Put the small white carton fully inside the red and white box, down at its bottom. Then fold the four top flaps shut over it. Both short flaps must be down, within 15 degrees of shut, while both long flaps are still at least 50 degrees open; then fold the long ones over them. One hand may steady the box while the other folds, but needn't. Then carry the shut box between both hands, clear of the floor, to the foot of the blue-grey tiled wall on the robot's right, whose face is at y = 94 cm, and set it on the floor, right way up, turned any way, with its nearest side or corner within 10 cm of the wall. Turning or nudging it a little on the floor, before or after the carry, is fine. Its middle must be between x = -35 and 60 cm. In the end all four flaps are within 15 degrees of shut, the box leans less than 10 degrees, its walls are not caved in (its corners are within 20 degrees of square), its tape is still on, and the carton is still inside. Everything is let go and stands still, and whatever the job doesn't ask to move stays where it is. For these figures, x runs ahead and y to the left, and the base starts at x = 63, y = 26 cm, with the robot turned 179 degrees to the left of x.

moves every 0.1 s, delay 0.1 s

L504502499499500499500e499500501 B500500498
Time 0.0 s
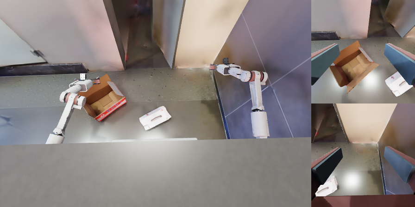C566 R600695402500569573600495504079e609651256 L403703382499568574600499502078e399653235 E500567

R496500500 L517512496497501495500e498500501
R496500500 L531520493496502489500e495500502
R498500500 L543526489494503485500e493499503
L552530483491503483500e491499506
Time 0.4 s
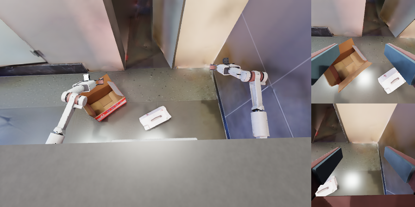C566 R600695402500569573600495504079e609651256 L414710380512570570599484500078e397653236 E500567

L559532478488502480500e490499508
L562533472486502479500e489498509
L561531467485501478500e488498509
L558529462483500479500e488498508
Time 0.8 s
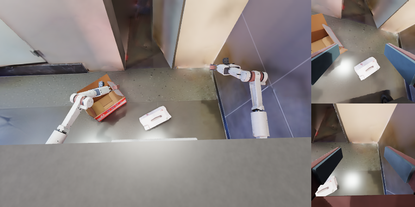C566 R600695402500569573600495504079e609651256 L442722370538574556587452504078e392652240 E500567

L553526459482500481500e489498509
L547522459482499482500e489498508
L539519460483498484500e490498507
L532516464484498487500e491498506
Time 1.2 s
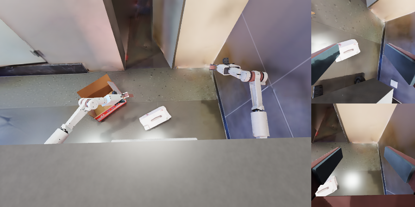C566 R600695402500569573600495504079e609651256 L463731354559571538570431520078e388651243 E500567

L523513470486498490500e493498506
L516508478490498493500e494498504
L509506485494499497500e497499501
L503504492e499500500
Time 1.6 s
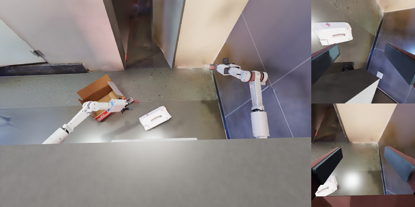C566 R600695402500569573600495504079e609651256 L471734346567569529561427532078e385651245 E500567

L501503496
L501503496
L501503496
L500503497
L500502497
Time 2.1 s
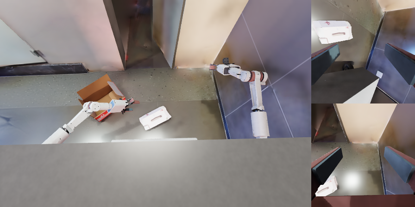C566 R600695402500569573600495504079e609651256 L471734346567569529561427532078e385651246 E500567

L501501497
L500501499
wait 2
R500507500e500507500 L500507499e500507500
R499514500e500514500 L500514500e500514500
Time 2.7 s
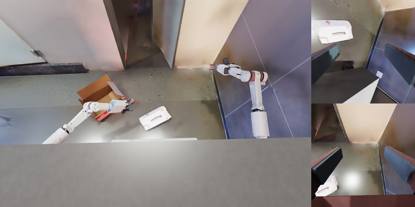C566 R600695402500569573600495504079e609652256 L471734345567569529561428533078e385651246 E500567

R500517500e500518500 L500518500e500518501
R500517500e500518500 L500518500e500518500
R500517500e500517500 L500518500e500517500
R500517500e500517500 L500517500e500517500
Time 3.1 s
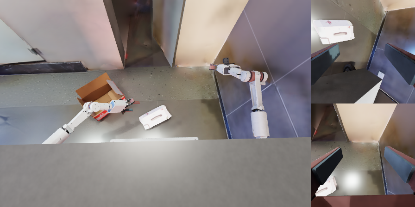C566 R600695402500569573600495504079e609651256 L471735345567569529561428533078e385651246 E500567

R500518500e500517500 L500517500e500517500
R500518500e500518500 L500518500e500518500
R500517500e500518500 L500518500e500518500
R500517500e500517500 L500517500e500517500
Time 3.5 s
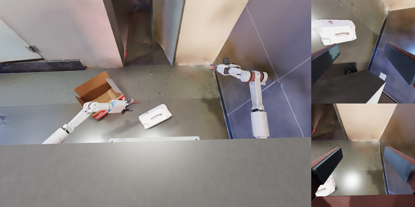C566 R600695402500569573600495504079e609651256 L471735345567569529561428533078e385650246 E500567

R500518500e500517500 L500517500e500517500
R500518501e500518500 L500518500e500518500
R500517500e500518500 L500518500e500518500
R500517500e500517500 L500517500e500517500
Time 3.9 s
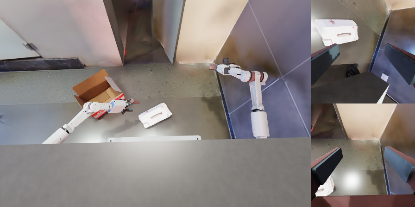C566 R600695402500569573600495504079e609651256 L471735345567569529561428533078e385650246 E500567

R500517500e500517500 L500517500e500517500
R500517500e500518500 L500518500e500517500
R500518500e500518500 L500518500e500518501
R500517500e500518500 L500517500e500517500
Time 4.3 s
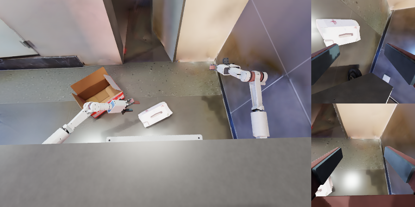C566 R600695402500569573600495504079e609651256 L471735345567569528561428533078e385650246 E500567

R500517500e500517500 L500517500e500517500
R500518500e500517500 L500517500e500517500
R500517500e500518500 L500518500e500518500
R500517500e500518500 L500518500e500518500
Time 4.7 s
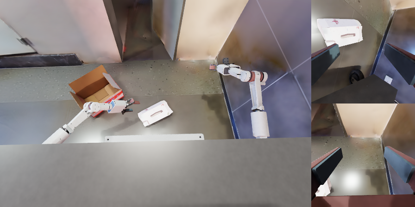C566 R600695402500569573600495504079e609651256 L471735345567569528561428533078e385650246 E500567

R500518501e500517500 L500518500e500518500
R500517501e500517500 L500517500e500517500
R500517500e500517500 L500517500e500517500
R500517500e500518500 L500518500e500518500
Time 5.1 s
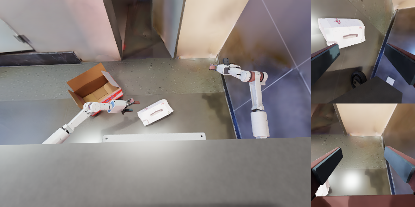C566 R600695402500569573600495504079e609651256 L471735345567569528561428533078e385651246 E500567

R500517500e500518500 L500518500e500518500
R500517500e500518500 L500517500e500517500
R500518500e500517500 L500517500e500517500
R500518500e500517500 L500518500e500517500
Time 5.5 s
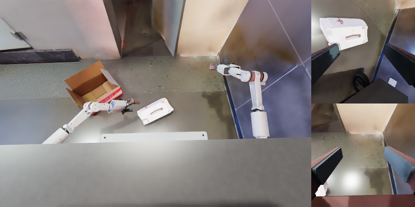C566 R600695402500569573600495504079e609651256 L471735345567569528561428533078e385651246 E500567

R500517500e500518500 L500518500e500518500
R500517500e500518500 L500517500e500518500
R500517500e500517500 L500517500e500517500
R500517500e500517500 L500518500e500517500
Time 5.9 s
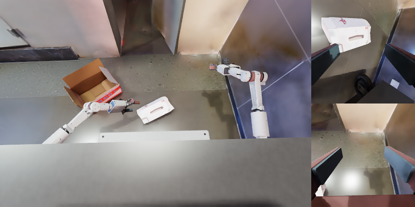C566 R600695402500569573600495504079e609651256 L471735345567569529561428533078e385651246 E500567

R500517501e500518500 L500518500e500518500
R500518501e500518500 L500517500e500518500
R500518500e500517500 L500517500e500517500
R500517500e500517500 L500518500e500517500
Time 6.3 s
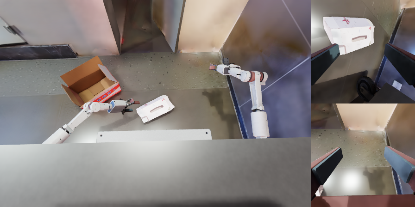C566 R600695402500569573600495504079e609651256 L471735345567569529561428533078e385651246 E500567

R500517500e500518500 L500518500e500518500
R500518500e500518500 L500517500e500518500
R500518500e500517500 L500518499e500517500
R500517500e500517500 L500518500e500517500
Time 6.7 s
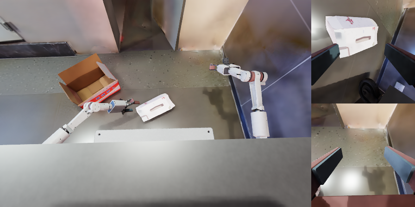C566 R600695402500569573600495504079e609651256 L471735345567569529561428533078e385651246 E500567

R500517500e500518500 L500517500e500518500
R500517500e500518500 L500517500e500518500
R500512500e500511500 L500512500e500511500
R500506500e500505500 L500506500e500505500
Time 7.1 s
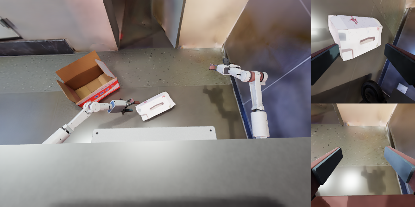C566 R600695402500569573600495504079e609650256 L471735345567569529561428533078e385650246 E500567

R500502500e500503500 L500502500e500503500
R500503500e500504500 L500502500e500504500
R500503500e500505500 L500503500e499505500
R500503500e501506500 L500503500e499506499
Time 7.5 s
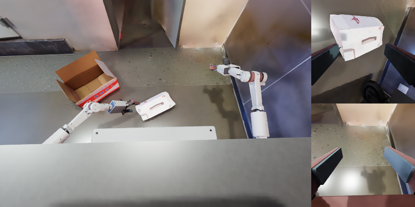C566 R600696402500569572600495504079e609650256 L471736345567569528561428533078e385650246 E500567

R500503500e501505500 L500504500e500505500
R501502500e500504500 L500503500e499503500
R500503500e500504500 L500502500e499504500
R500503500e500505500 L500502500e499505499
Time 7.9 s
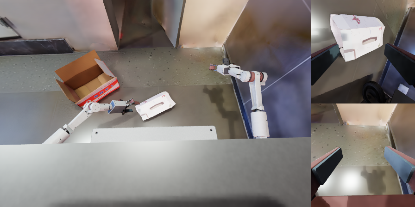C566 R600696402500569573600495504079e609651256 L471736345566569528561428533078e385651246 E500567

R500503500e500506500 L500503500e499506499
R500503500e500505500 L500504500e500505500
R500502500e500504500 L500503500e500504500
R500503500e501505500 L500503500e499505500
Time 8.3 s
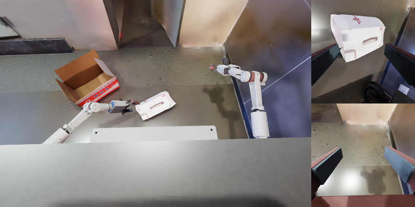C566 R600695402500569573600495504079e609651256 L471736345566569528561428533078e385651246 E500567

R500503500e501506500 L500502500e499506499
R500502500e500503500 L500502500e500503500
Re500501500 Le500501500
Re500501500 Le500501500
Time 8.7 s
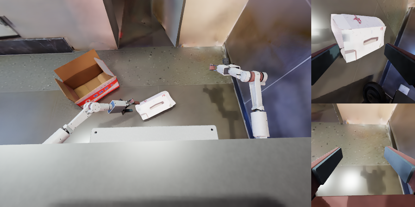C566 R600695402500569572600495504079e609651256 L471735345567569528561428533078e385651246 E500567

Re500501500 Le499501500
Re500501500 Le499501500
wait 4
L502506500
L504512500
L507523500
L511531501499501499500
L514530502
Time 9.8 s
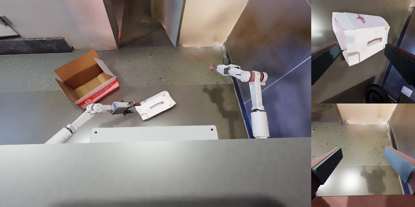C566 R600695402500569572600495504079e609651256 L474745345567569527561428533078e389651249 E500567

L514527504
L515521504
L514516505
L511510504
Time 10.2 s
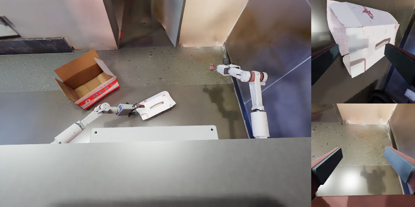C566 R600695402500569572600495504079e609651256 L480754347567569527561428533078e396651256 E500567

L507506503
L505499503500500500486
L504493503500500500486
L499491501500500500480
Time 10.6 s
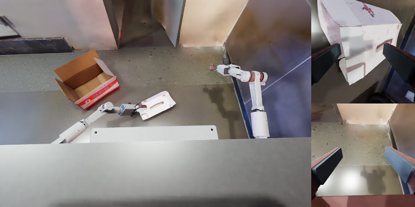C566 R600695402500569572600495504079e609651256 L483754348567569527560428533065e398651258 E500567

L495491498500500500489
L496491498501501500483
L498490499500501500488
L500490501500500500483
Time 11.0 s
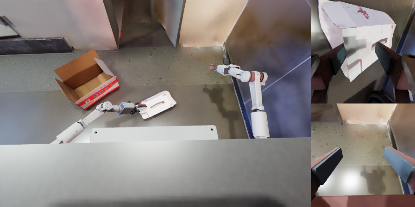C566 R600695402500569572600495504079e609651256 L481749348568569527560427533043e396651256 E500567

L502491502500500500489
L502500500500500500486
L499508500500500500492
L498508499500500500488
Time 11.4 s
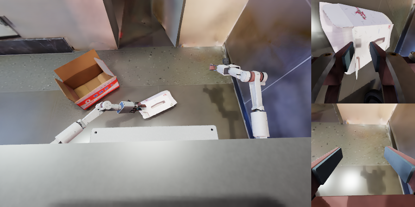C566 R600695402500569572600495504079e609651256 L481749347568569526561428533025e395651256 E500567

L498505499500500500492
L499503499500500500486
L499502500500500500490
L499502499500500500487
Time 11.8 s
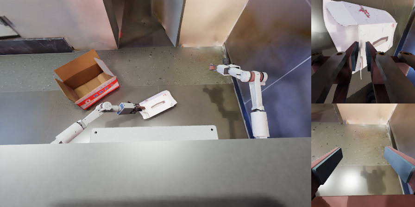C566 R600695402500569572600495504079e609651256 L481751347568569526561428533007e395651256 E500567

L499502499500500500493
hold
hold
hold
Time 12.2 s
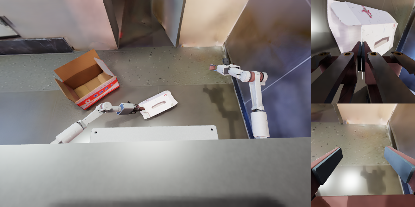C566 R600695402500569572600495504079e609651256 L481751347568569526561428533001e395651256 E500567

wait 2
L501495501
L502489502
L505479503
L507470504
L510460505
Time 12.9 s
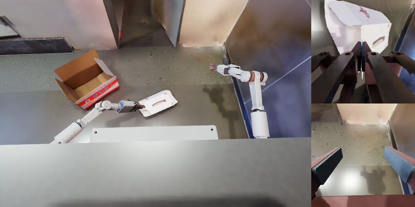C566 R600695402500569572600495504079e609651256 L483742349568569527560427533001e394651254 E500567

L512453505
L511449506501500501500
L509447507
L504445509499500502500
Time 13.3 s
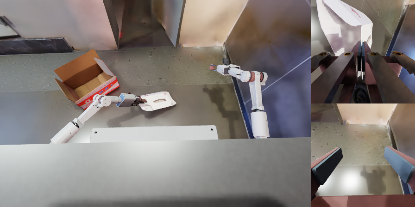C566 R600695402500569572600495504079e609651256 L487720351567569527561428533001e394651253 E500567

L498443510498500503499
L492439513499500505500
L487439513498500507500
L485437514498500507499
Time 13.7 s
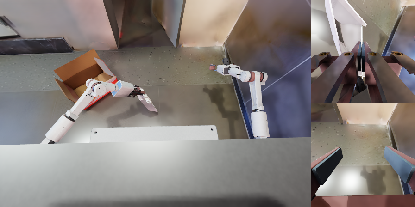C566 R600695402500569572600495504079e609651256 L484695354561576523567435537001e393649261 E500567

L483436515498500507499
L482436516497501507499
L482437516497501507500
L479442519498500508500
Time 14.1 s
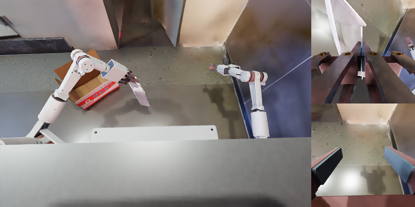C566 R600695402500569572600495504079e609651256 L476668358552584517574446540001e392641280 E500567

L476448521497500508500
L472455523497500509500
L469462524497500510500
L472472522496500508500
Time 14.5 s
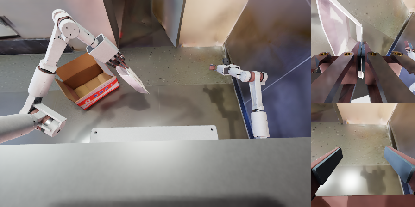C566 R600695402500569572600495504079e609651256 L464649366539591511581460542001e391628299 E500567

L474479520497499507500
L481487514498499505500
L489492509499500503500
L495496505
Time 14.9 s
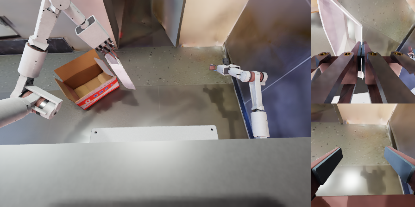C566 R600695402500569572600495504079e609651256 L455643372532594508584468544001e390619308 E500567

hold
hold
hold
hold
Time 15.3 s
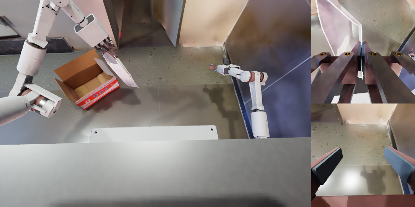C566 R600695402500569572600495504079e609651256 L455643372532595508584468544001e390618309 E500567

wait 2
B503503503
B507507505
B510510507
B513512507
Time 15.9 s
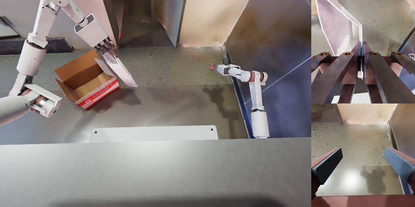C566 R600695402500569572600495504079e609651256 L455643372532595508584468544001e389618309 E500567

B514513509
B514513509
B514513509
B513513510
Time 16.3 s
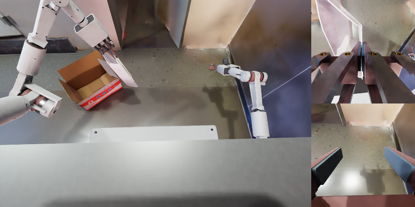C566 R600695402500569572600495504079e609651256 L455643372532595508584468544001e390618309 E500567

B513513509
B513513509
B514513509
B514513509
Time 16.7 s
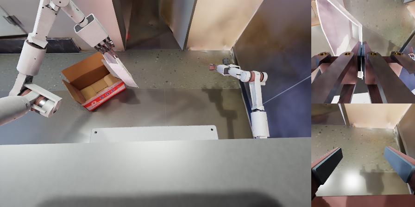C566 R600695402500569572600495504079e609651256 L455643372532595508584468544001e390618309 E500567

B514514509
B514514509
B514514510
B514513509
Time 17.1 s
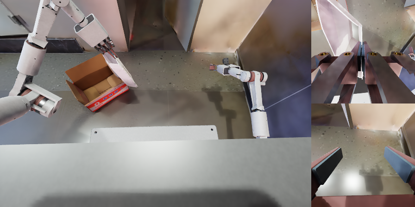C566 R600695402500569572600495504079e609651256 L455643372532595508584468544001e390618309 E500567

B514513509
B514513509
B513513509
B513513509
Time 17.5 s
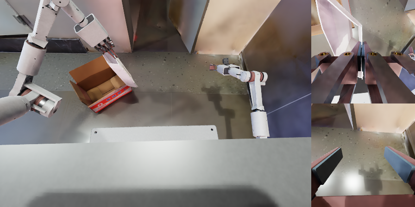C566 R600695402500569572600495504079e609651256 L455643372532595508584468544001e390618309 E500567

B513513510
B514513510
B514513509
B514513509
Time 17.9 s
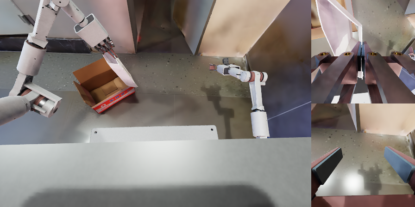C566 R600695402500569572600495504079e609651256 L455643372532595508584468544001e390618309 E500567

B514513509
B514513509
B514513509
B514514510
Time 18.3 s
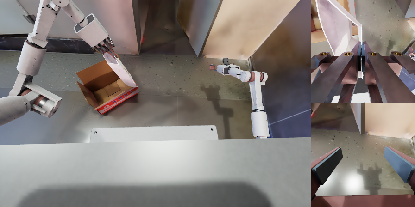C566 R600695402500569572600495504079e609651256 L455643372532595508584468544001e390618309 E500567

B514514510
B513514509
B513513509
B513513509
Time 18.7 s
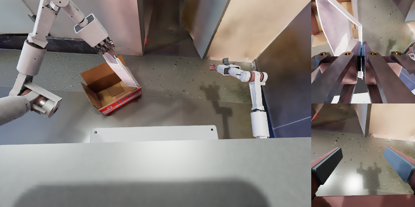C566 R600695402500569572600495504079e609651256 L455643372532595508584468544001e390618309 E500567

B514513509
B514513510
B514513509
B514513509
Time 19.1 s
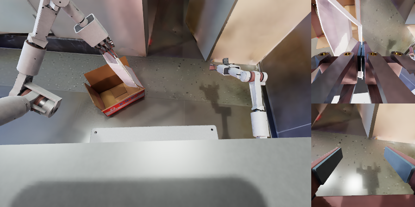C566 R600695402500569572600495504079e609651256 L455643372532595508584468544001e390618309 E500567

B514513509
B514513509
B514513509
B514513509
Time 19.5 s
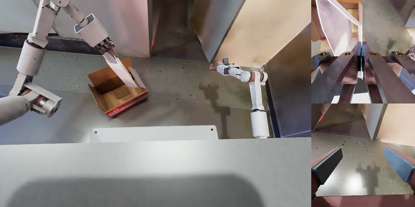C566 R600695402500569572600495504079e609651256 L455643372532595508584468544001e390618309 E500567

B514513510
B514513509
B514513509
B513513510
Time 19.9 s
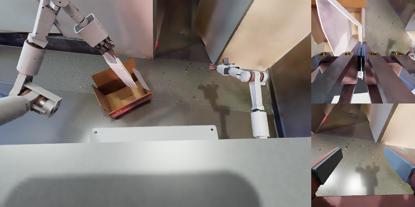C566 R600695402500569572600495504079e609651256 L455643372532595508584468544001e390618308 E500567

B510510507
B506507504
hold
hold
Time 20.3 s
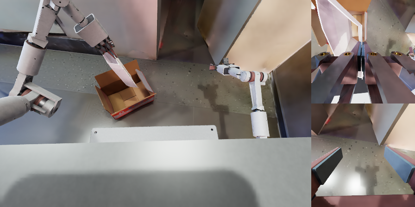C566 R600695402500569572600495504079e609651256 L455643372532595508584468544001e390618309 E500567

hold
hold
hold
L502508500
L504516501501500498500
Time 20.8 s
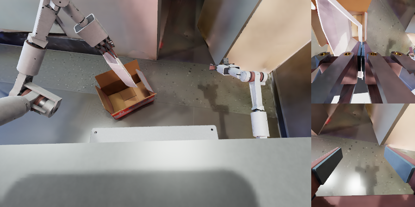C566 R600695402500569572600495504079e609651256 L455643373532594508584468544001e390619307 E500567

L507532503501499496500
L509545504502499496500
L511549503502499496500
L512549504501499496500
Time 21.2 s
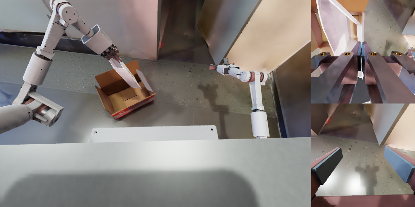C566 R600695402500569572600495504079e609651256 L459659376538592512580461544001e389626301 E500567

L514547505501500496500
L516545506501500496500
L516543506501500497500
L515541506501500498500
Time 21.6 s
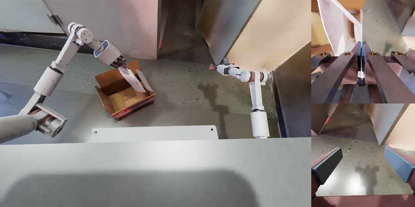C566 R600695402500569572600495504079e609651256 L465679380543589515578455543001e392632294 E500567

L513538504500500498500
L511536503
L509533503500500499500
L507530502
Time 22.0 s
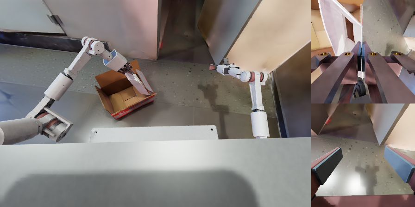C566 R600695402500569572600495504079e609651256 L470694382545588516577453543001e396635292 E500567

L504525501
L502520500
L500514499
L499509499
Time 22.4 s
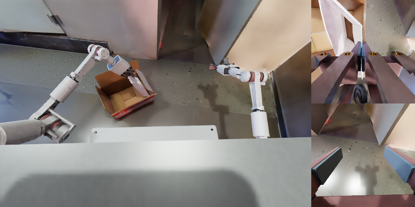C566 R600695402500569572600495504079e609651256 L471703383546588516577452543001e397636291 E500567

L494506497
L488504493499500502500
L476506487497500505500
L469507484497500507500
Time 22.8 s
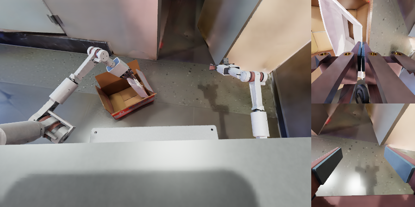C566 R600695402500569572600495504079e609651256 L466705379543589513578456544001e395636289 E500567

L465510482496500509500
L464512481495500510500
L463516482494500511500
L463520481493500513500
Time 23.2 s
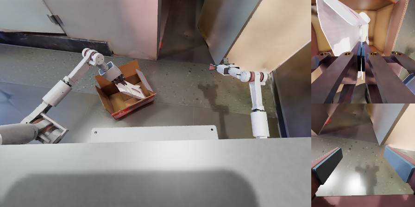C566 R600695402500569572600495504079e609651256 L451710371529596506584472547001e390636288 E500567

L466524483493500514500
L468527484493500515500
L471529485492500515500
L475530487492500514500
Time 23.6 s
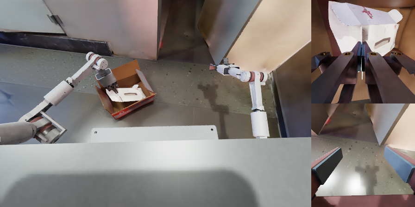C566 R600695402500569572600495504079e609651256 L435723363506600494587498549001e391635290 E500567

L480530489494500513500
L484531491495500511499
L488530493495500509500
L491529495496500508500
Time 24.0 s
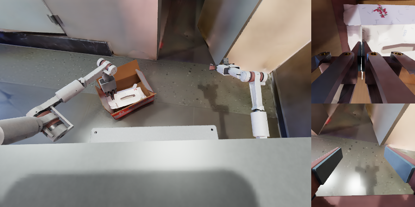C566 R600695402500569572600495504079e609651256 L428737358490598484586517548001e399632296 E500567

L498525498497500505499
L504521501498500503499
L504513502
L505507502
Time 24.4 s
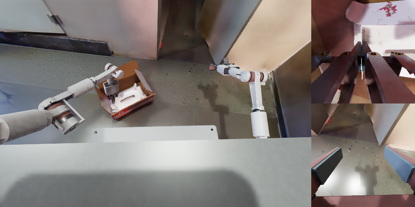C566 R600695402500569572600495504079e609651256 L428746358484597481585523548001e409628301 E500567

L503504501
hold
hold
hold
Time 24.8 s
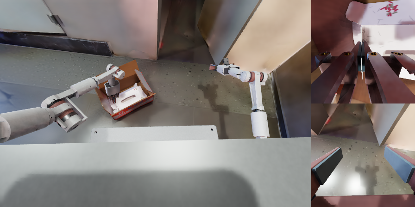C566 R600695402500569572600495504079e609651256 L428747358484597481584524548001e411627302 E500567

hold
L500500500500500500520
L500500500500500500520
L500501500500500500514
hold
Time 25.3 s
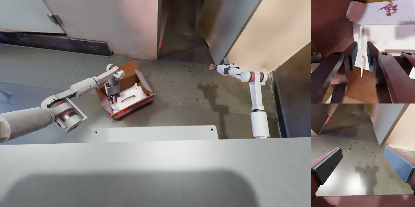C566 R600695402500569572600495504079e609651256 L428747358484597481585523548019e411627302 E500567

hold
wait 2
L500494500
L500487499
L503482495501500498500
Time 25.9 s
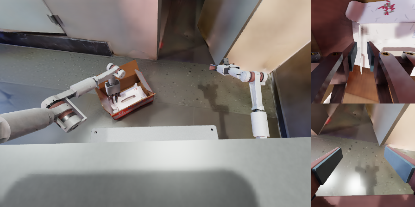C566 R600695402500569572600495504079e609651256 L429743359484597481585523548019e408629300 E500567

L504479490
L510488479500500497500
L517498471499499496500
L517504467498499496500
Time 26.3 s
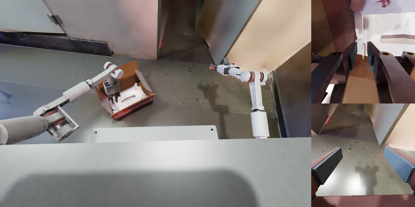C566 R600695402500569572600495504079e609651256 L434737351488598482585519548019e402635293 E500567

L518505468499499496500
L519505471499496498500
L520505474499494499500
L521503478500491499500
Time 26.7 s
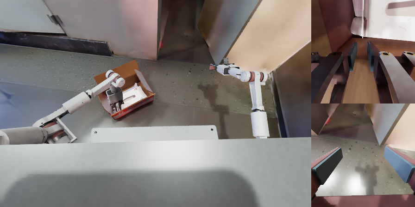C566 R600695402500569572600495504079e609651256 L441739339493598480583517553019e401640284 E500567

L524501479500489499500
L526501480500488500500
L527501482500488500500
L526501483499489499500
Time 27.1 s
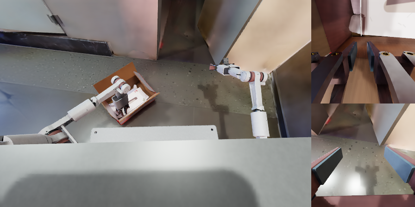C566 R600695402500569572600495504079e609651256 L453739331497598479572517567019e405644278 E500567

L525501485500490500500
L519501489500493500500
L514500492499495499500
L506500497
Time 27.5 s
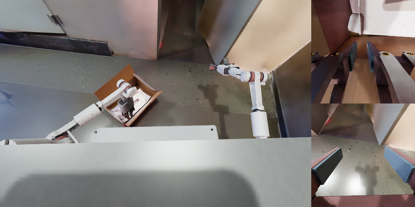C566 R600695402500569572600495504079e609651256 L461739326500598479564517575019e410646274 E500567

hold
hold
hold
R498501499499499500500 L496495503
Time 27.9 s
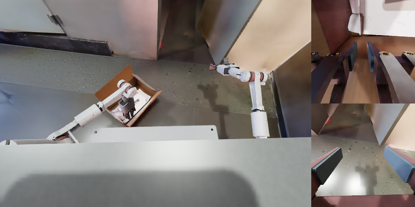C566 R600695402500569572600495504079e609651256 L461739326500598479564517575019e410646274 E500567

R495501497498497500500 L492489506501500499500
R490500493496494499492 L485477512504499497491
R487500491495492498492 L479466516505499497491
R484500491494491498488 L477459516507499495491
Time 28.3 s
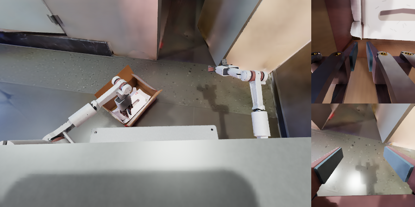C566 R595696398495573568599495513072e610650257 L456729330503598483563511577011e403647272 E500567

R484500490494491498492 L478453516509500492500
R484499490494491499490 L474452509509500492492
R484501489493491499493 L473452505510500492495
R483500490494491498490 L470460494510500492500
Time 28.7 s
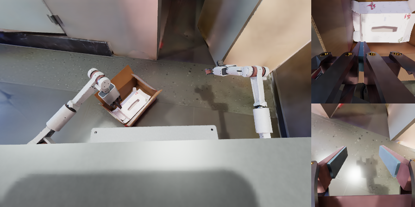C566 R588697393487580558596495528060e613649261 L446707335516599497563492577000e388647263 E500567

R483499490494491498493 L467468485510500492500
R483499490494491499490 L466487475508500493500
R483500490494491499493 L464503468505500495500
R484500490494491498490 L473518473503500497500
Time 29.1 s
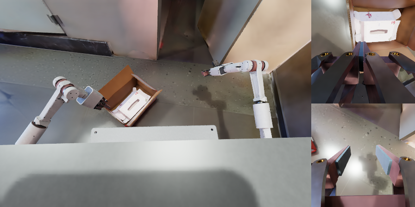C566 R580696388482586548591496541048e613648266 L432700325526596510562476575000e373647246 E500567

R484500490494491498493 L483528482502499498500
R483500490494491499490 L497530496
R483500490494491499494 L508528509
R483500490493490498490 L520518523
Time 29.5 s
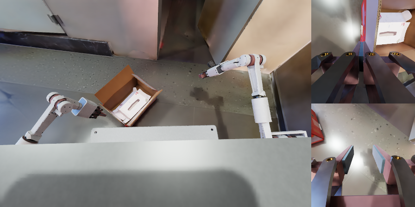C566 R574697382479591537584498554036e613646271 L429712324527595512560473575000e371646237 E500567

R483500490493490498493 L527511530
R481500490495492499491 L529511533
R479501488496493499495 L528515532
R476503485496494499493 L523521528
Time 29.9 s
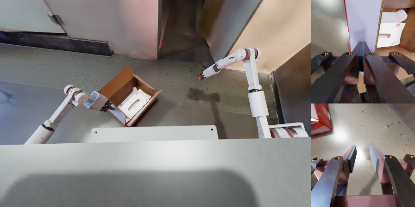C566 R566697377477594525576501565026e610645276 L440718337528595512560473575000e380649248 E500567

R473504484497496500495 L520526523
R472505482498497500494 L514526515
R472506481498497499500 L508525509
R471507481498497499494 L504518505
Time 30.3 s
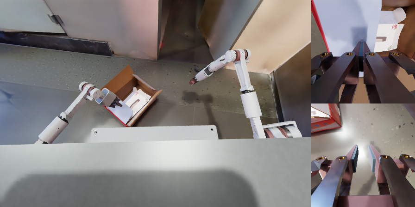C566 R555699370477595520573503569019e605646275 L446729345528595512560473575000e387649255 E500567

R470506482498497500495 L503511503
R471506481498497500494 L506498506502500499500
R471506481498497500500 L509486510503500499500
R471506481498497500495 L516471519506500497500
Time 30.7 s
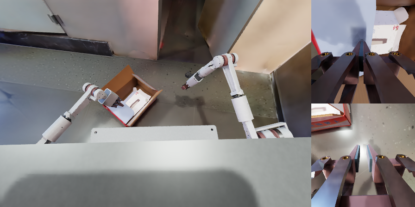C566 R542702361476596516570505571012e599648273 L448729347528595514560471574000e389650257 E500567

R471506481498497500500 L523460526509499495500
R471506481498497500500 L528459532510499493500
R471505481498497499500 L531462535511500493500
R472505482498497499500 L535469540511499492500
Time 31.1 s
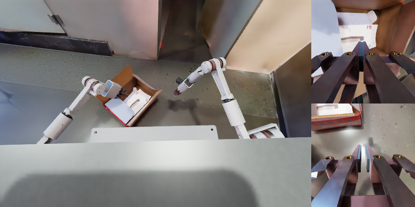C566 R530704353477596512567507574008e593649271 L459712361536589529556455569000e393649260 E500567

R473505483498497500500 L539475544511499491500
R480504488499498500492 L537484543509500493500
R487503492499499500492 L536492541507500495500
R494501496 L530504534504500497500
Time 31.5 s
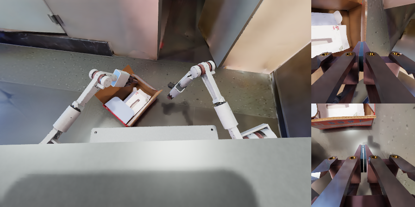C566 R522705347476597510564508576000e589649269 L476704380545579541550439562000e402648267 E500567

L525514527
L511522513
L499526499
L488528487
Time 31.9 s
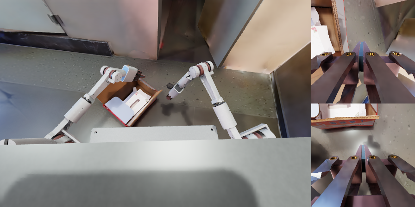C566 R521705347476597510564508576000e588649269 L482712387546578542550438560000e407647272 E500567

L482528479
L483528479
L485526482
L489525487
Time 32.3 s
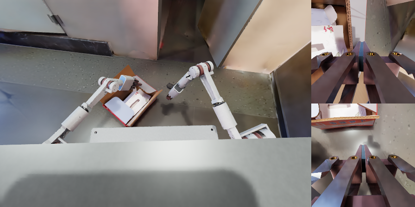C566 R521705347476597510564508576000e588649269 L476723379546578542550438560000e403649266 E500567

L492524491
L495518494
L497512497
L493499499
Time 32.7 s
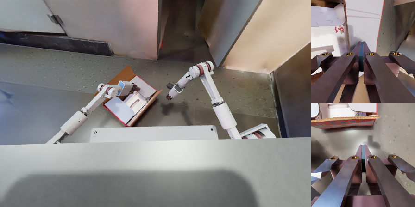C566 R521705347476597510564508576000e588649269 L473730376546578542550438560000e400649263 E500567

L488488500498501500500
L477474502495503499500
L468463505493503499500
L462458508493503500500
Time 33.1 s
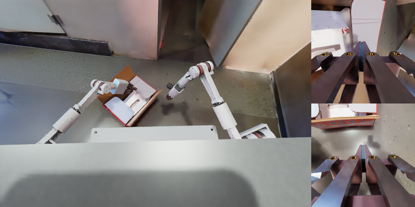C566 R521705347476597510564508576000e588649269 L464721375549581534551442564000e392647267 E500567

L461457508493504500500
L454465511495503500500
L450473514497502500500
L445483516
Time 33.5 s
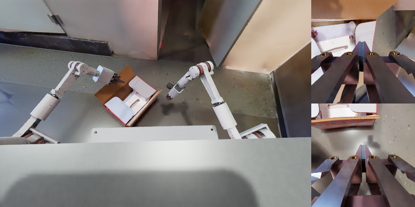C566 R521705347476597510564508576000e588649269 L446706378551583524554448566000e378640275 E500567

L442490519
L448500515
L455508511
L469520504
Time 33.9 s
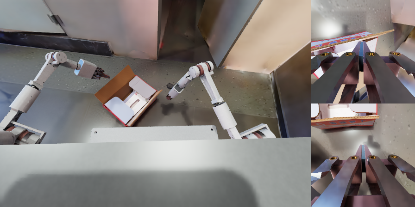C566 R521705347476597510564508576000e588649269 L423705384551583524554447566000e369635278 E500567

L482530498
L491526496
L496518496
L498509498
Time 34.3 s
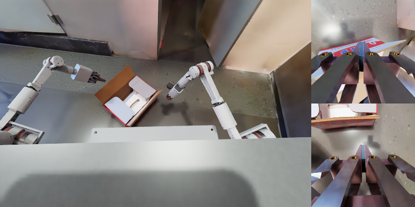C566 R521705347476597510564508576000e588649269 L418715383550583524554448566000e368634277 E500567

L500503499
hold
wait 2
R493502498e501500501
R474506491501499501500e501499506
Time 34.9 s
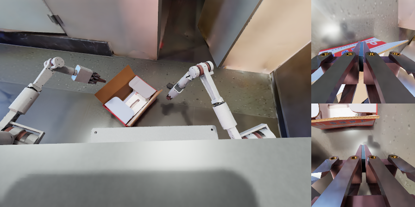C566 R520706346477597509565509576000e588649270 L418716383550583524554448566000e368634277 E500567

R456512481e502498510
R451518474500498500500e501496514
R456522469e502496515
R468522471e503496513
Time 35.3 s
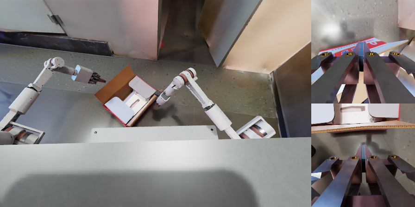C566 R500713335475596509564509576000e589648274 L418716383550583524554448566000e368634277 E500567

R484516481500498498500e501497509
R496507493e499499504
hold
hold
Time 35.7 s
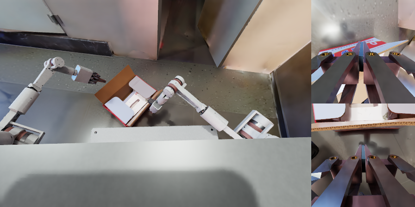C566 R496717330476597509562508578000e589647277 L418716383550583524554448566000e368635277 E500567

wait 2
R495500504 L505499495
R490499508 L509499491
R481498515 L519499482
R474499522 L527498474500499500500
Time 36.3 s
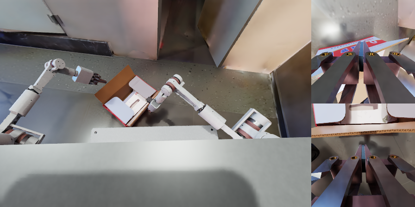C566 R492717334476597509563508577000e584645280 L422715380550583525554448566000e369637273 E500567

R470498525501500502500 L531499471
R467499526501501503500 L532500470
R468506526502501503500 L532506471
R468510526504500504500 L532511473
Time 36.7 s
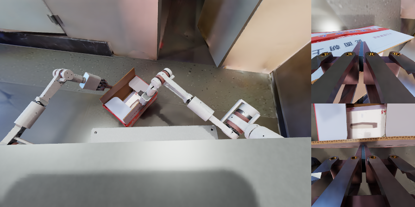C566 R478718345473596511563509577000e572640286 L435715368550583525553448566000e372642263 E500567

R474518521503500504500 L528518476
R478525517503500503500 L524524479
R484526512502500502500 L517525485
R489523507e486491506 L512525489
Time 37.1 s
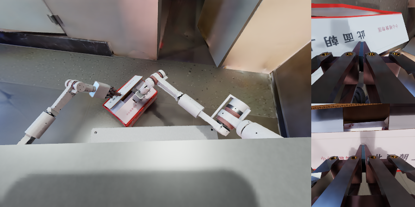C566 R468727353467593516563509577000e563635288 L446724359550583525553448567000e378646257 E500567

R495516504e492494506 L507518493
R498509502 L504511496
R504500496500500500514 L497501503500499500514
R511492491499500499508 L490493509500499500508
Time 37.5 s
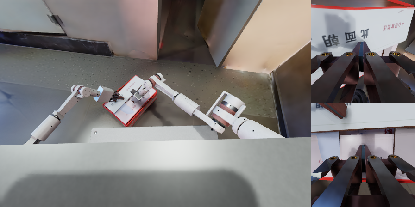C566 R466730353467593515562509578001e562634289 L448729358550583525553448567001e379647257 E500567

R520489483497500497519 L482490520500500500519
R527488476496500496513 L476488528500500500513
R526495473496499496528 L476494535501500500528
R526503472495499495521 L479502539501500499521
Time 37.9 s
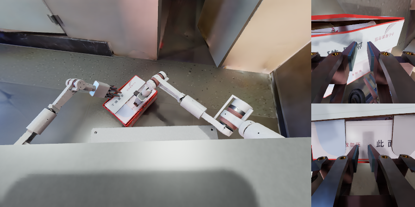C566 R476726344472596510562510578027e569638287 L440726368551583525553448566028e377644264 E500567

R520516477495500496530 L484515531501499499529
R513526484497500497519 L489525523501499500519
R507537491498500498525 L494536512500500500524
R502545497499500500516 L499544503500500500515
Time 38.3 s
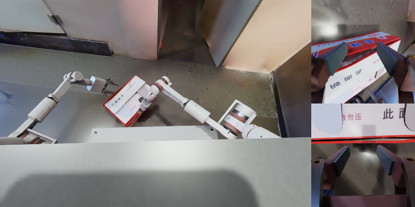C566 R483737338477597506563510577060e572641284 L433736378551582526553446566061e380641275 E500567

R502535498500500500515 L501533501499499500514
R500522498500500500507 L502522499499499499507
R500511499 L501510501
R500503499 L500502500
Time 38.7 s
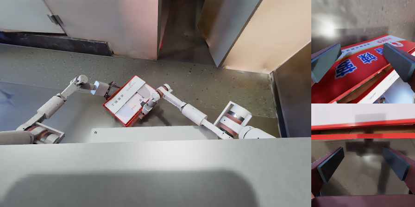C566 R484748337477597505563511577074e568640282 L433747378551582526552447566074e385640279 E500567

hold
hold
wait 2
R498500502 L503500498
R495500504 L505500496
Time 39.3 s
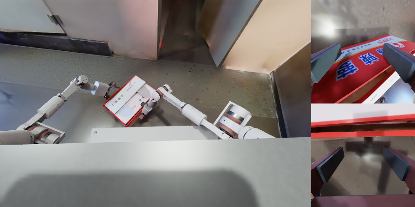C566 R483748336477597505563511577074e567640283 L434747378551582526552446566074e385640279 E500567

R491501506 L509501492
R488500509 L513501489500501500500
R489499507 L511501490
R492499505 L507500493
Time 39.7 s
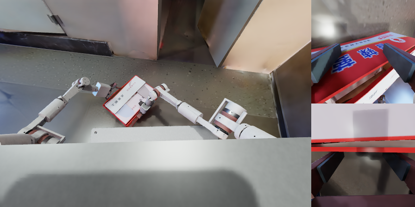C566 R480749339478597504563511577075e563637284 L437747376551582527553446565075e385642276 E500567

R496495503 L503496496
R498490501 L502492498
R498481501 L502483498
R498474501 L501476498
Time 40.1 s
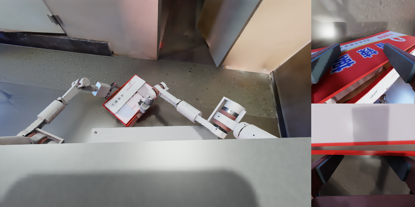C566 R480745339479598504562510577075e563637285 L437742375550582528553446565075e383642273 E500567

R498473503 L501474499
R498473502 L501474498
R498480502 L501481498
R498486502 L501489499
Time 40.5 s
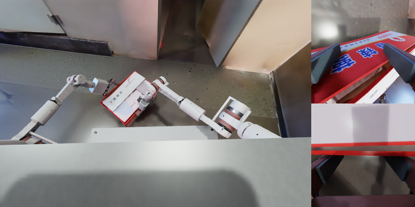C566 R480735339479598504562510578075e567638286 L436732376550582528554445564075e380643270 E500567

R499493501 L502495499
R499498502 L502499498
R498499501 L502500498
R498499501 L502501498
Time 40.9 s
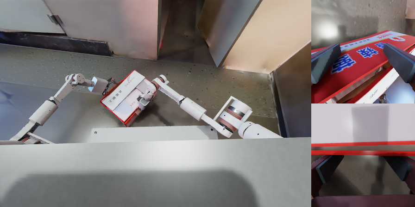C566 R480733339479598504562510578075e568638286 L436730376550582528553445565075e379642270 E500567

R499499502 L502501498
R498499501 L502501499
R498499501 L502501499
R498499501 L502500498
R498499501 L502500498
R498499501 L502501498
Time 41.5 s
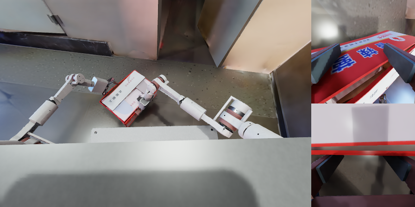C566 R480733339479598504562510578075e568638286 L436730376550582528553445565075e379642270 E500567

L502501499
R498499501 L502500499
R498499501 L502500498
L502501498
R498499501 L502501498
L502501498
R498499501 L502500499 B501498495
L502500498 B501496489
R498499501 L502501498 B501494484
R498499501 L502501499 B501492482
L502500499 B501491480
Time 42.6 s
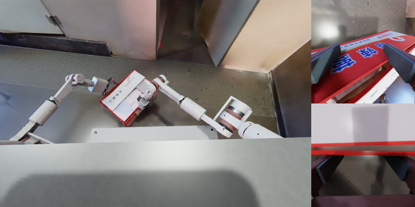C566 R480733339479598504562510578075e568638286 L436730376550582528553446565075e379642270 E500567

L502500498 B501491479
R498499501 L502501498 B501491479
L502501499 B501491479
R499499501 L502501498 B501491479
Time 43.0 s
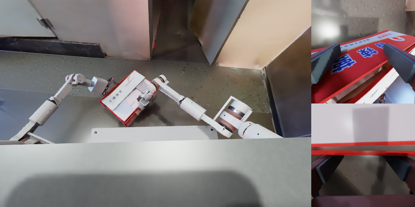C566 R480734339479598504562510578075e568638286 L436730376550582528553446565075e379642270 E500567

R498499501 L502500498 B501491479
R498499501 L502500499 B501491479
R498499501 L502501498 B501491479
R498499501 L501501498 B501492479
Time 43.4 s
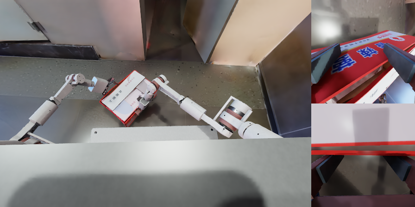C566 R480734339479598504562510578075e568638286 L436730376550582528553446565075e379642270 E500567

L502500499 B501492479
R498499501 L502500498 B501492479
R498499501 L502501498 B501491479
R498499501 L502501499 B501491479
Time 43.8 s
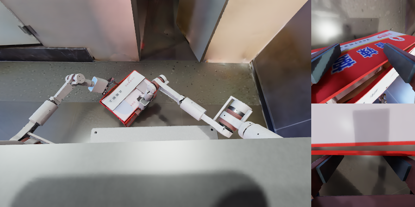C566 R480734339479598504562510578075e568638286 L436730376550582528553446565075e379642270 E500567

R498499501 L502501498 B501491479
R498499501 L502500498 B501491479
R498498501 L502500499 B501491479
R498499501 L502501499 B501491479
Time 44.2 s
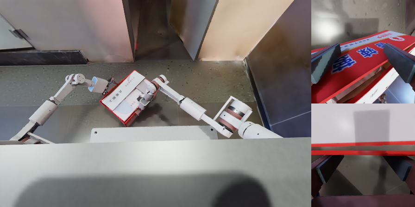C566 R480733339479598504562510578075e568638286 L436730376550582528553446565075e379642270 E500567

R498499501 L502501498 B501491479
R499499501 L502500498 B501492479
R498499501 L502500498 B501492479
R498499501 L502501498 B501492479
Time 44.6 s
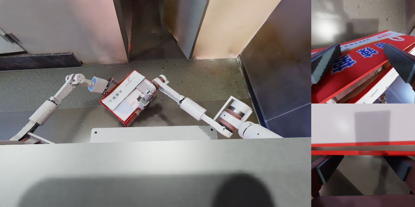C566 R480733339479598504562510578075e568638286 L436730376550582528553445565075e379642270 E500567

R498499501 L501501498 B501491479
R498499501 B502491479
R498499501 L502501499 B502491479
R498499501 L502501499 B501491479
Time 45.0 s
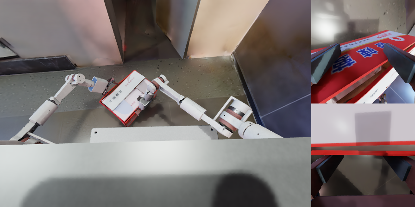C566 R480733339479598504562510578075e568638286 L436730376550582528553446565075e379642270 E500567

R498499501 L502500498 B501491479
R498499501 L502500498 B501491479
R498499501 L502501498 B501492479
R498499501 L502501499 B501492479
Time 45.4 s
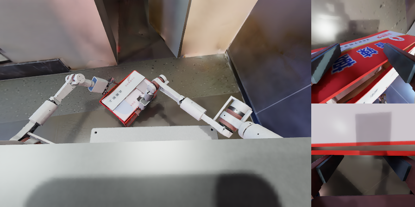C566 R480733339479598504562510578075e568638286 L436730376550582528553445565075e379642270 E500567

R498499501 L502500499 B501492479
R498499501 L502500498 B501491479
L502501498 B501491479
R498499501 L502501498 B501491479
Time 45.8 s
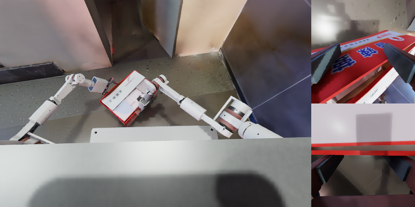C566 R480733339479598504562510578075e568638286 L436730376550582528553446565075e379642270 E500567

R498499501 L502500499 B500491479
R498499501 L502500499 B500491479
R498499501 L501501498 B500491479
R498499501 L502501498 B500491479
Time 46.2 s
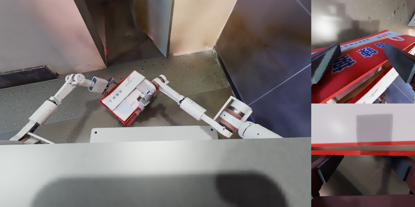C566 R480734339479598504562510578075e568638286 L436730376550582528553446565075e379642270 E500567

R498499501 L502501498 B500492479
R498499501 L502501498 B500492479
R499499501 L502500499 B500492479
R499499501 B500491480
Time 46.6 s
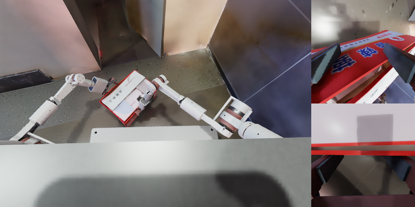C566 R480734339479598504562510578075e568638286 L436730376550582528553446565075e379642270 E500567

R498499501 L502501498 B500491480
R498499501 L502501498 B500491479
R498499500 L501500498 B500491479
R498499501 L502501498 B500491479
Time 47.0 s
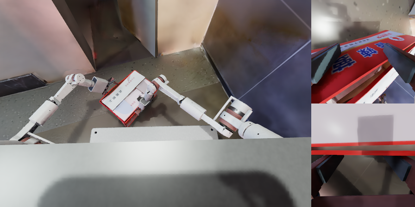C566 R480733339479598504562510578075e568638286 L436730376550582528553445565075e379642270 E500567

R498499501 L502501498 B500491479
R498499501 L502501499 B500491479
R498499501 L502501499 B500491479
L502500498 B500491479
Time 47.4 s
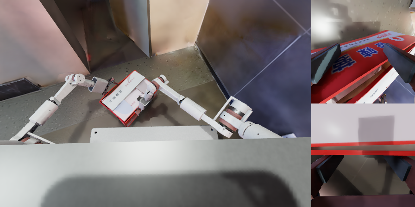C566 R480734339479598504562510578075e568638286 L436730376550582528553446565075e379642270 E500567

R498499501 L502500498 B500491479
R498499501 L502501498 B500491479
R498499501 L502501498 B500491479
R498499501 L502500499 B500491479
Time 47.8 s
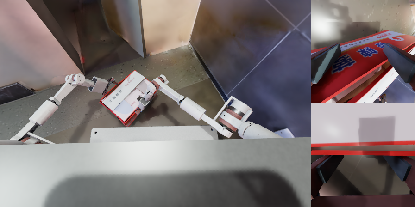C566 R480734339479598504562510578075e568638286 L436730376550582528553446565075e379642270 E500567

L502500499 B500491479
R499499501 L502501498 B500491479
R499499501 L502501498 B500491479
R498499501 L502500499 B500491479
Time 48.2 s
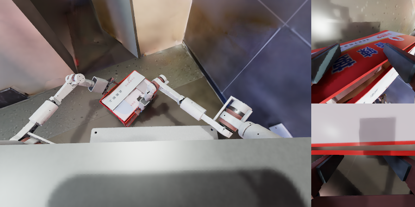C566 R480733339479598504562510578075e568638286 L436730376550582528553446565075e379642270 E500567

R498499501 L502501498 B500491479
R498499501 L502501498 B500491479
R498499501 L502500498 B500492479
R498499501 L502500498 B500492479
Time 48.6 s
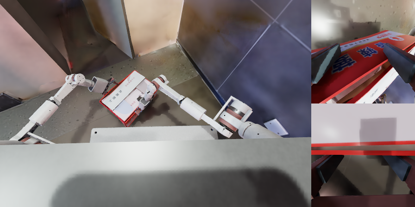C566 R480733339479598504562510578075e568638286 L436730376550582528553445565075e379642270 E500567

R498499501 L502501498 B500491479
R498499500 L502501499 B500491479
R498499501 L502500499 B500491479
R498499501 L502500498 B500491479
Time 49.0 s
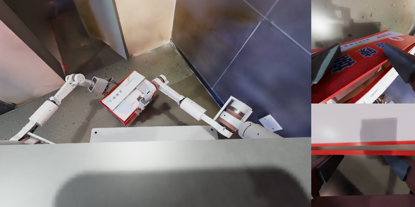C566 R480733339479598504562510578075e568638286 L436730376550582528553446565075e379642270 E500567

L502501498 B500491479
R498499501 L502501499 B500491479
R498499501 L502500498 B500491479
R498499501 L502500498 B500491479
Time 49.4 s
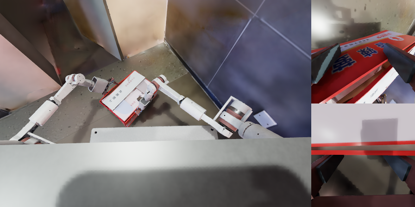C566 R480734339479598504562510578075e568638286 L436730376550582528553446565075e379642270 E500567

R498499501 L502501499 B500491479
R498499501 L502501498 B500491479
R499499501 L501501498 B500491479
R498499501 L502500499 B500491479
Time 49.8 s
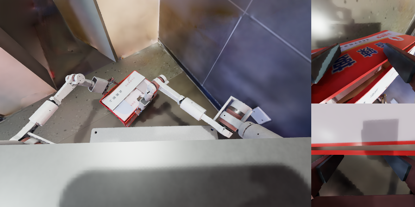C566 R480733339479598504562510578075e568638286 L436730376550582528553446565075e379642270 E500567

R498499501 L502500498 B500491479
R498499501 L502501498 B500491479
R498499501 L502501498 B501491479
R498499501 L502500499 B501491479
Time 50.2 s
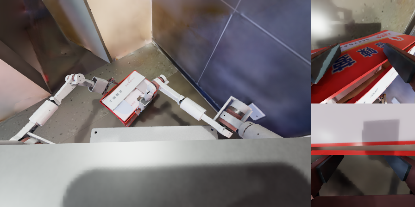C566 R480734339479598504562510578075e568638286 L436730376550582528553446565075e379642270 E500567

R498499501 L502501499 B501491479
R498499501 L502501498 B500491480
R498499501 L502500498 B500491480
R498499501 L501500498 B500491479
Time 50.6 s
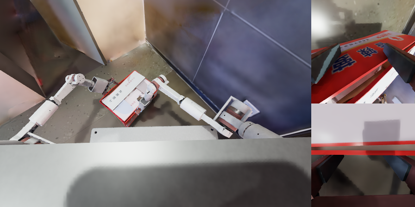C566 R480734339479598504562510578075e568638286 L436730376550582528553446565075e379642270 E500567

R498499501 L502501498 B500491479
R498499501 L502501499 B500491479
R498499501 L502501499 B500491479
L502500498 B500491479
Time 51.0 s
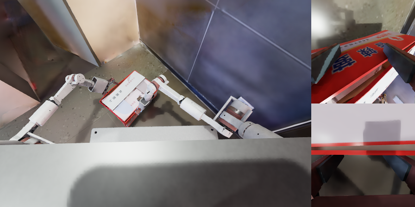C566 R480734339479598504562510578075e568638286 L436730376550582528553446565075e379642270 E500567

R499499501 L502500498 B501491479
R499499501 L502501498 B501492479
R498499501 L502501498 B501491479
R498499501 L502501498 B500491479
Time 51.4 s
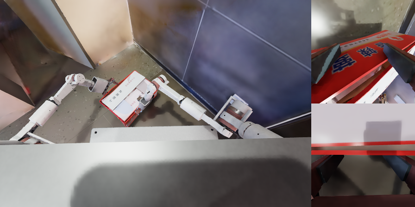C566 R480733339479598504562510578075e568638286 L436730376550582528553445565075e379642269 E500567

R498499501 L502500499 B500493485
R498499501 L502500499 B500496491
R498499501 L502501498 B500498495
L502501498
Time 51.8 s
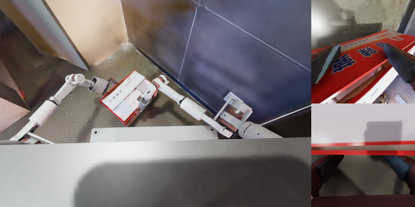C566 R480733339479598504562510578075e568638287 L436730376550582528553446565075e379642270 E500567

L502500498
L502501498
R498499501 L502501499
R498499501 L502501498
R498499501 L502500498
L502500499
L502500499
R498499501 L502500498
R506499504 L509501501
R513499508 L516501505
R527500515500499500500 L529501510499498500500
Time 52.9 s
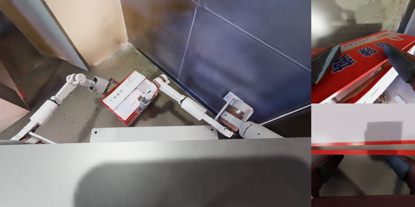C566 R483733340479598504562510578075e571638287 L439730377550582528553446565075e382643272 E500567

R537501520 L538501514499497500500
R543504523500499500500 L544503516500498499500
R543506522500498500500 L544505517500497499500
R540510521 L542509515
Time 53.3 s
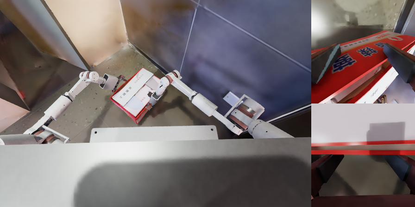C566 R501735349479598502559511580075e581639290 L455733384548582530551446567075e393642279 E500567

R537512520501499501500 L539512514499498499500
R530516516 L532515512
R524519513500499500500 L527517509
R514518508 L518517505499498499500
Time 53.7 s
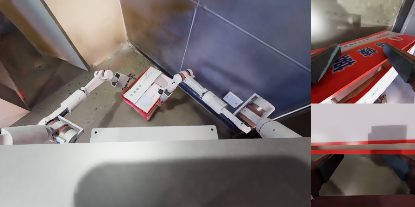C566 R514742356479598502558511581075e587639291 L468740390548582530549446568075e406638288 E500567

R507517505 L511517502
R502514502 L505515501
R499511501 L503512501
R497508501 L502509499
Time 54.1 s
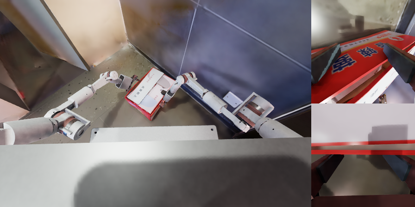C566 R517749357479598502557510581075e586639291 L471746391549582531549445568075e411634293 E500567

R498505500 L502505499
R505502496 L496502504
R511500491 L489500508
R507500494 L493500505
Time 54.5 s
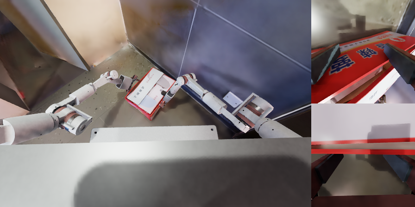C566 R516748357477597504557511581076e587639291 L470748391550582529548446569077e413632297 E500567

R502501499 L498500502
hold
hold
hold
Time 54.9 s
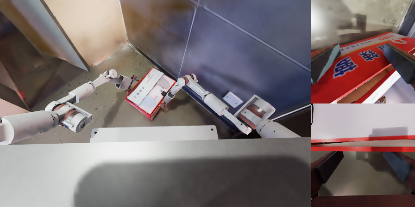C566 R517748356477597503557511581076e589640289 L470748391549582529548446570076e412631298 E500567

R503497498 L497498502
R505494496 L495495504
R507484496 L494483505
R508475495 L493474505
R506467498 L494468504
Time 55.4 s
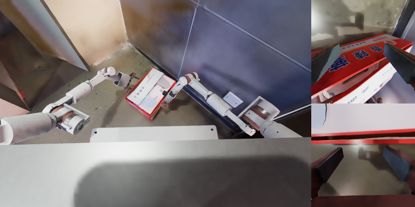C566 R519741354477597503557511581076e594641289 L468740394550581530547446570076e409633295 E500567

R504462499 L496463501
R502471500 L498472501
R501482501 L499483501
R500492500 L499492500
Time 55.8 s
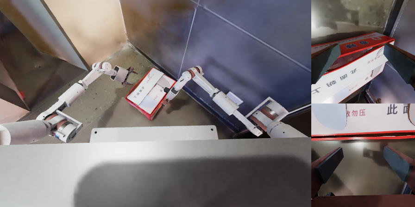C566 R520729353477597503557511581076e599641288 L467728395550582530547446570076e403637290 E500567

hold
hold
hold
hold
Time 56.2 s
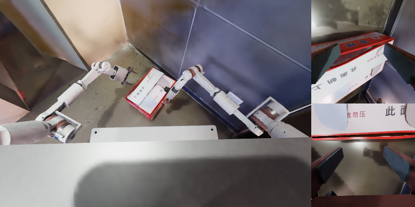C566 R520729353477597503557511581076e600641289 L466727395550581530547446570076e402637290 E500567

hold
hold
hold
hold
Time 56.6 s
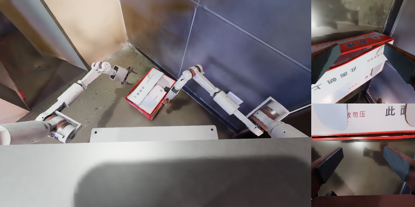C566 R520729353477597503557511581076e600641289 L466727395550581530547446570076e402637290 E500567

hold
hold
hold
hold
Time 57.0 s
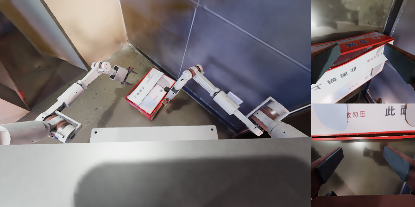C566 R520729353477597503557511581076e600641289 L466727395550581530547446570076e402637290 E500567

hold
hold
hold
hold
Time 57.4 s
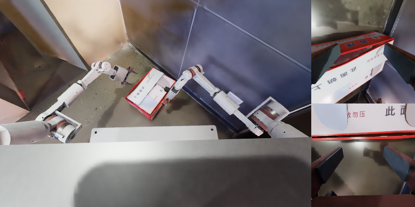C566 R520729353477597503557511581076e600641289 L466727395550581530547446570076e402637290 E500567

done
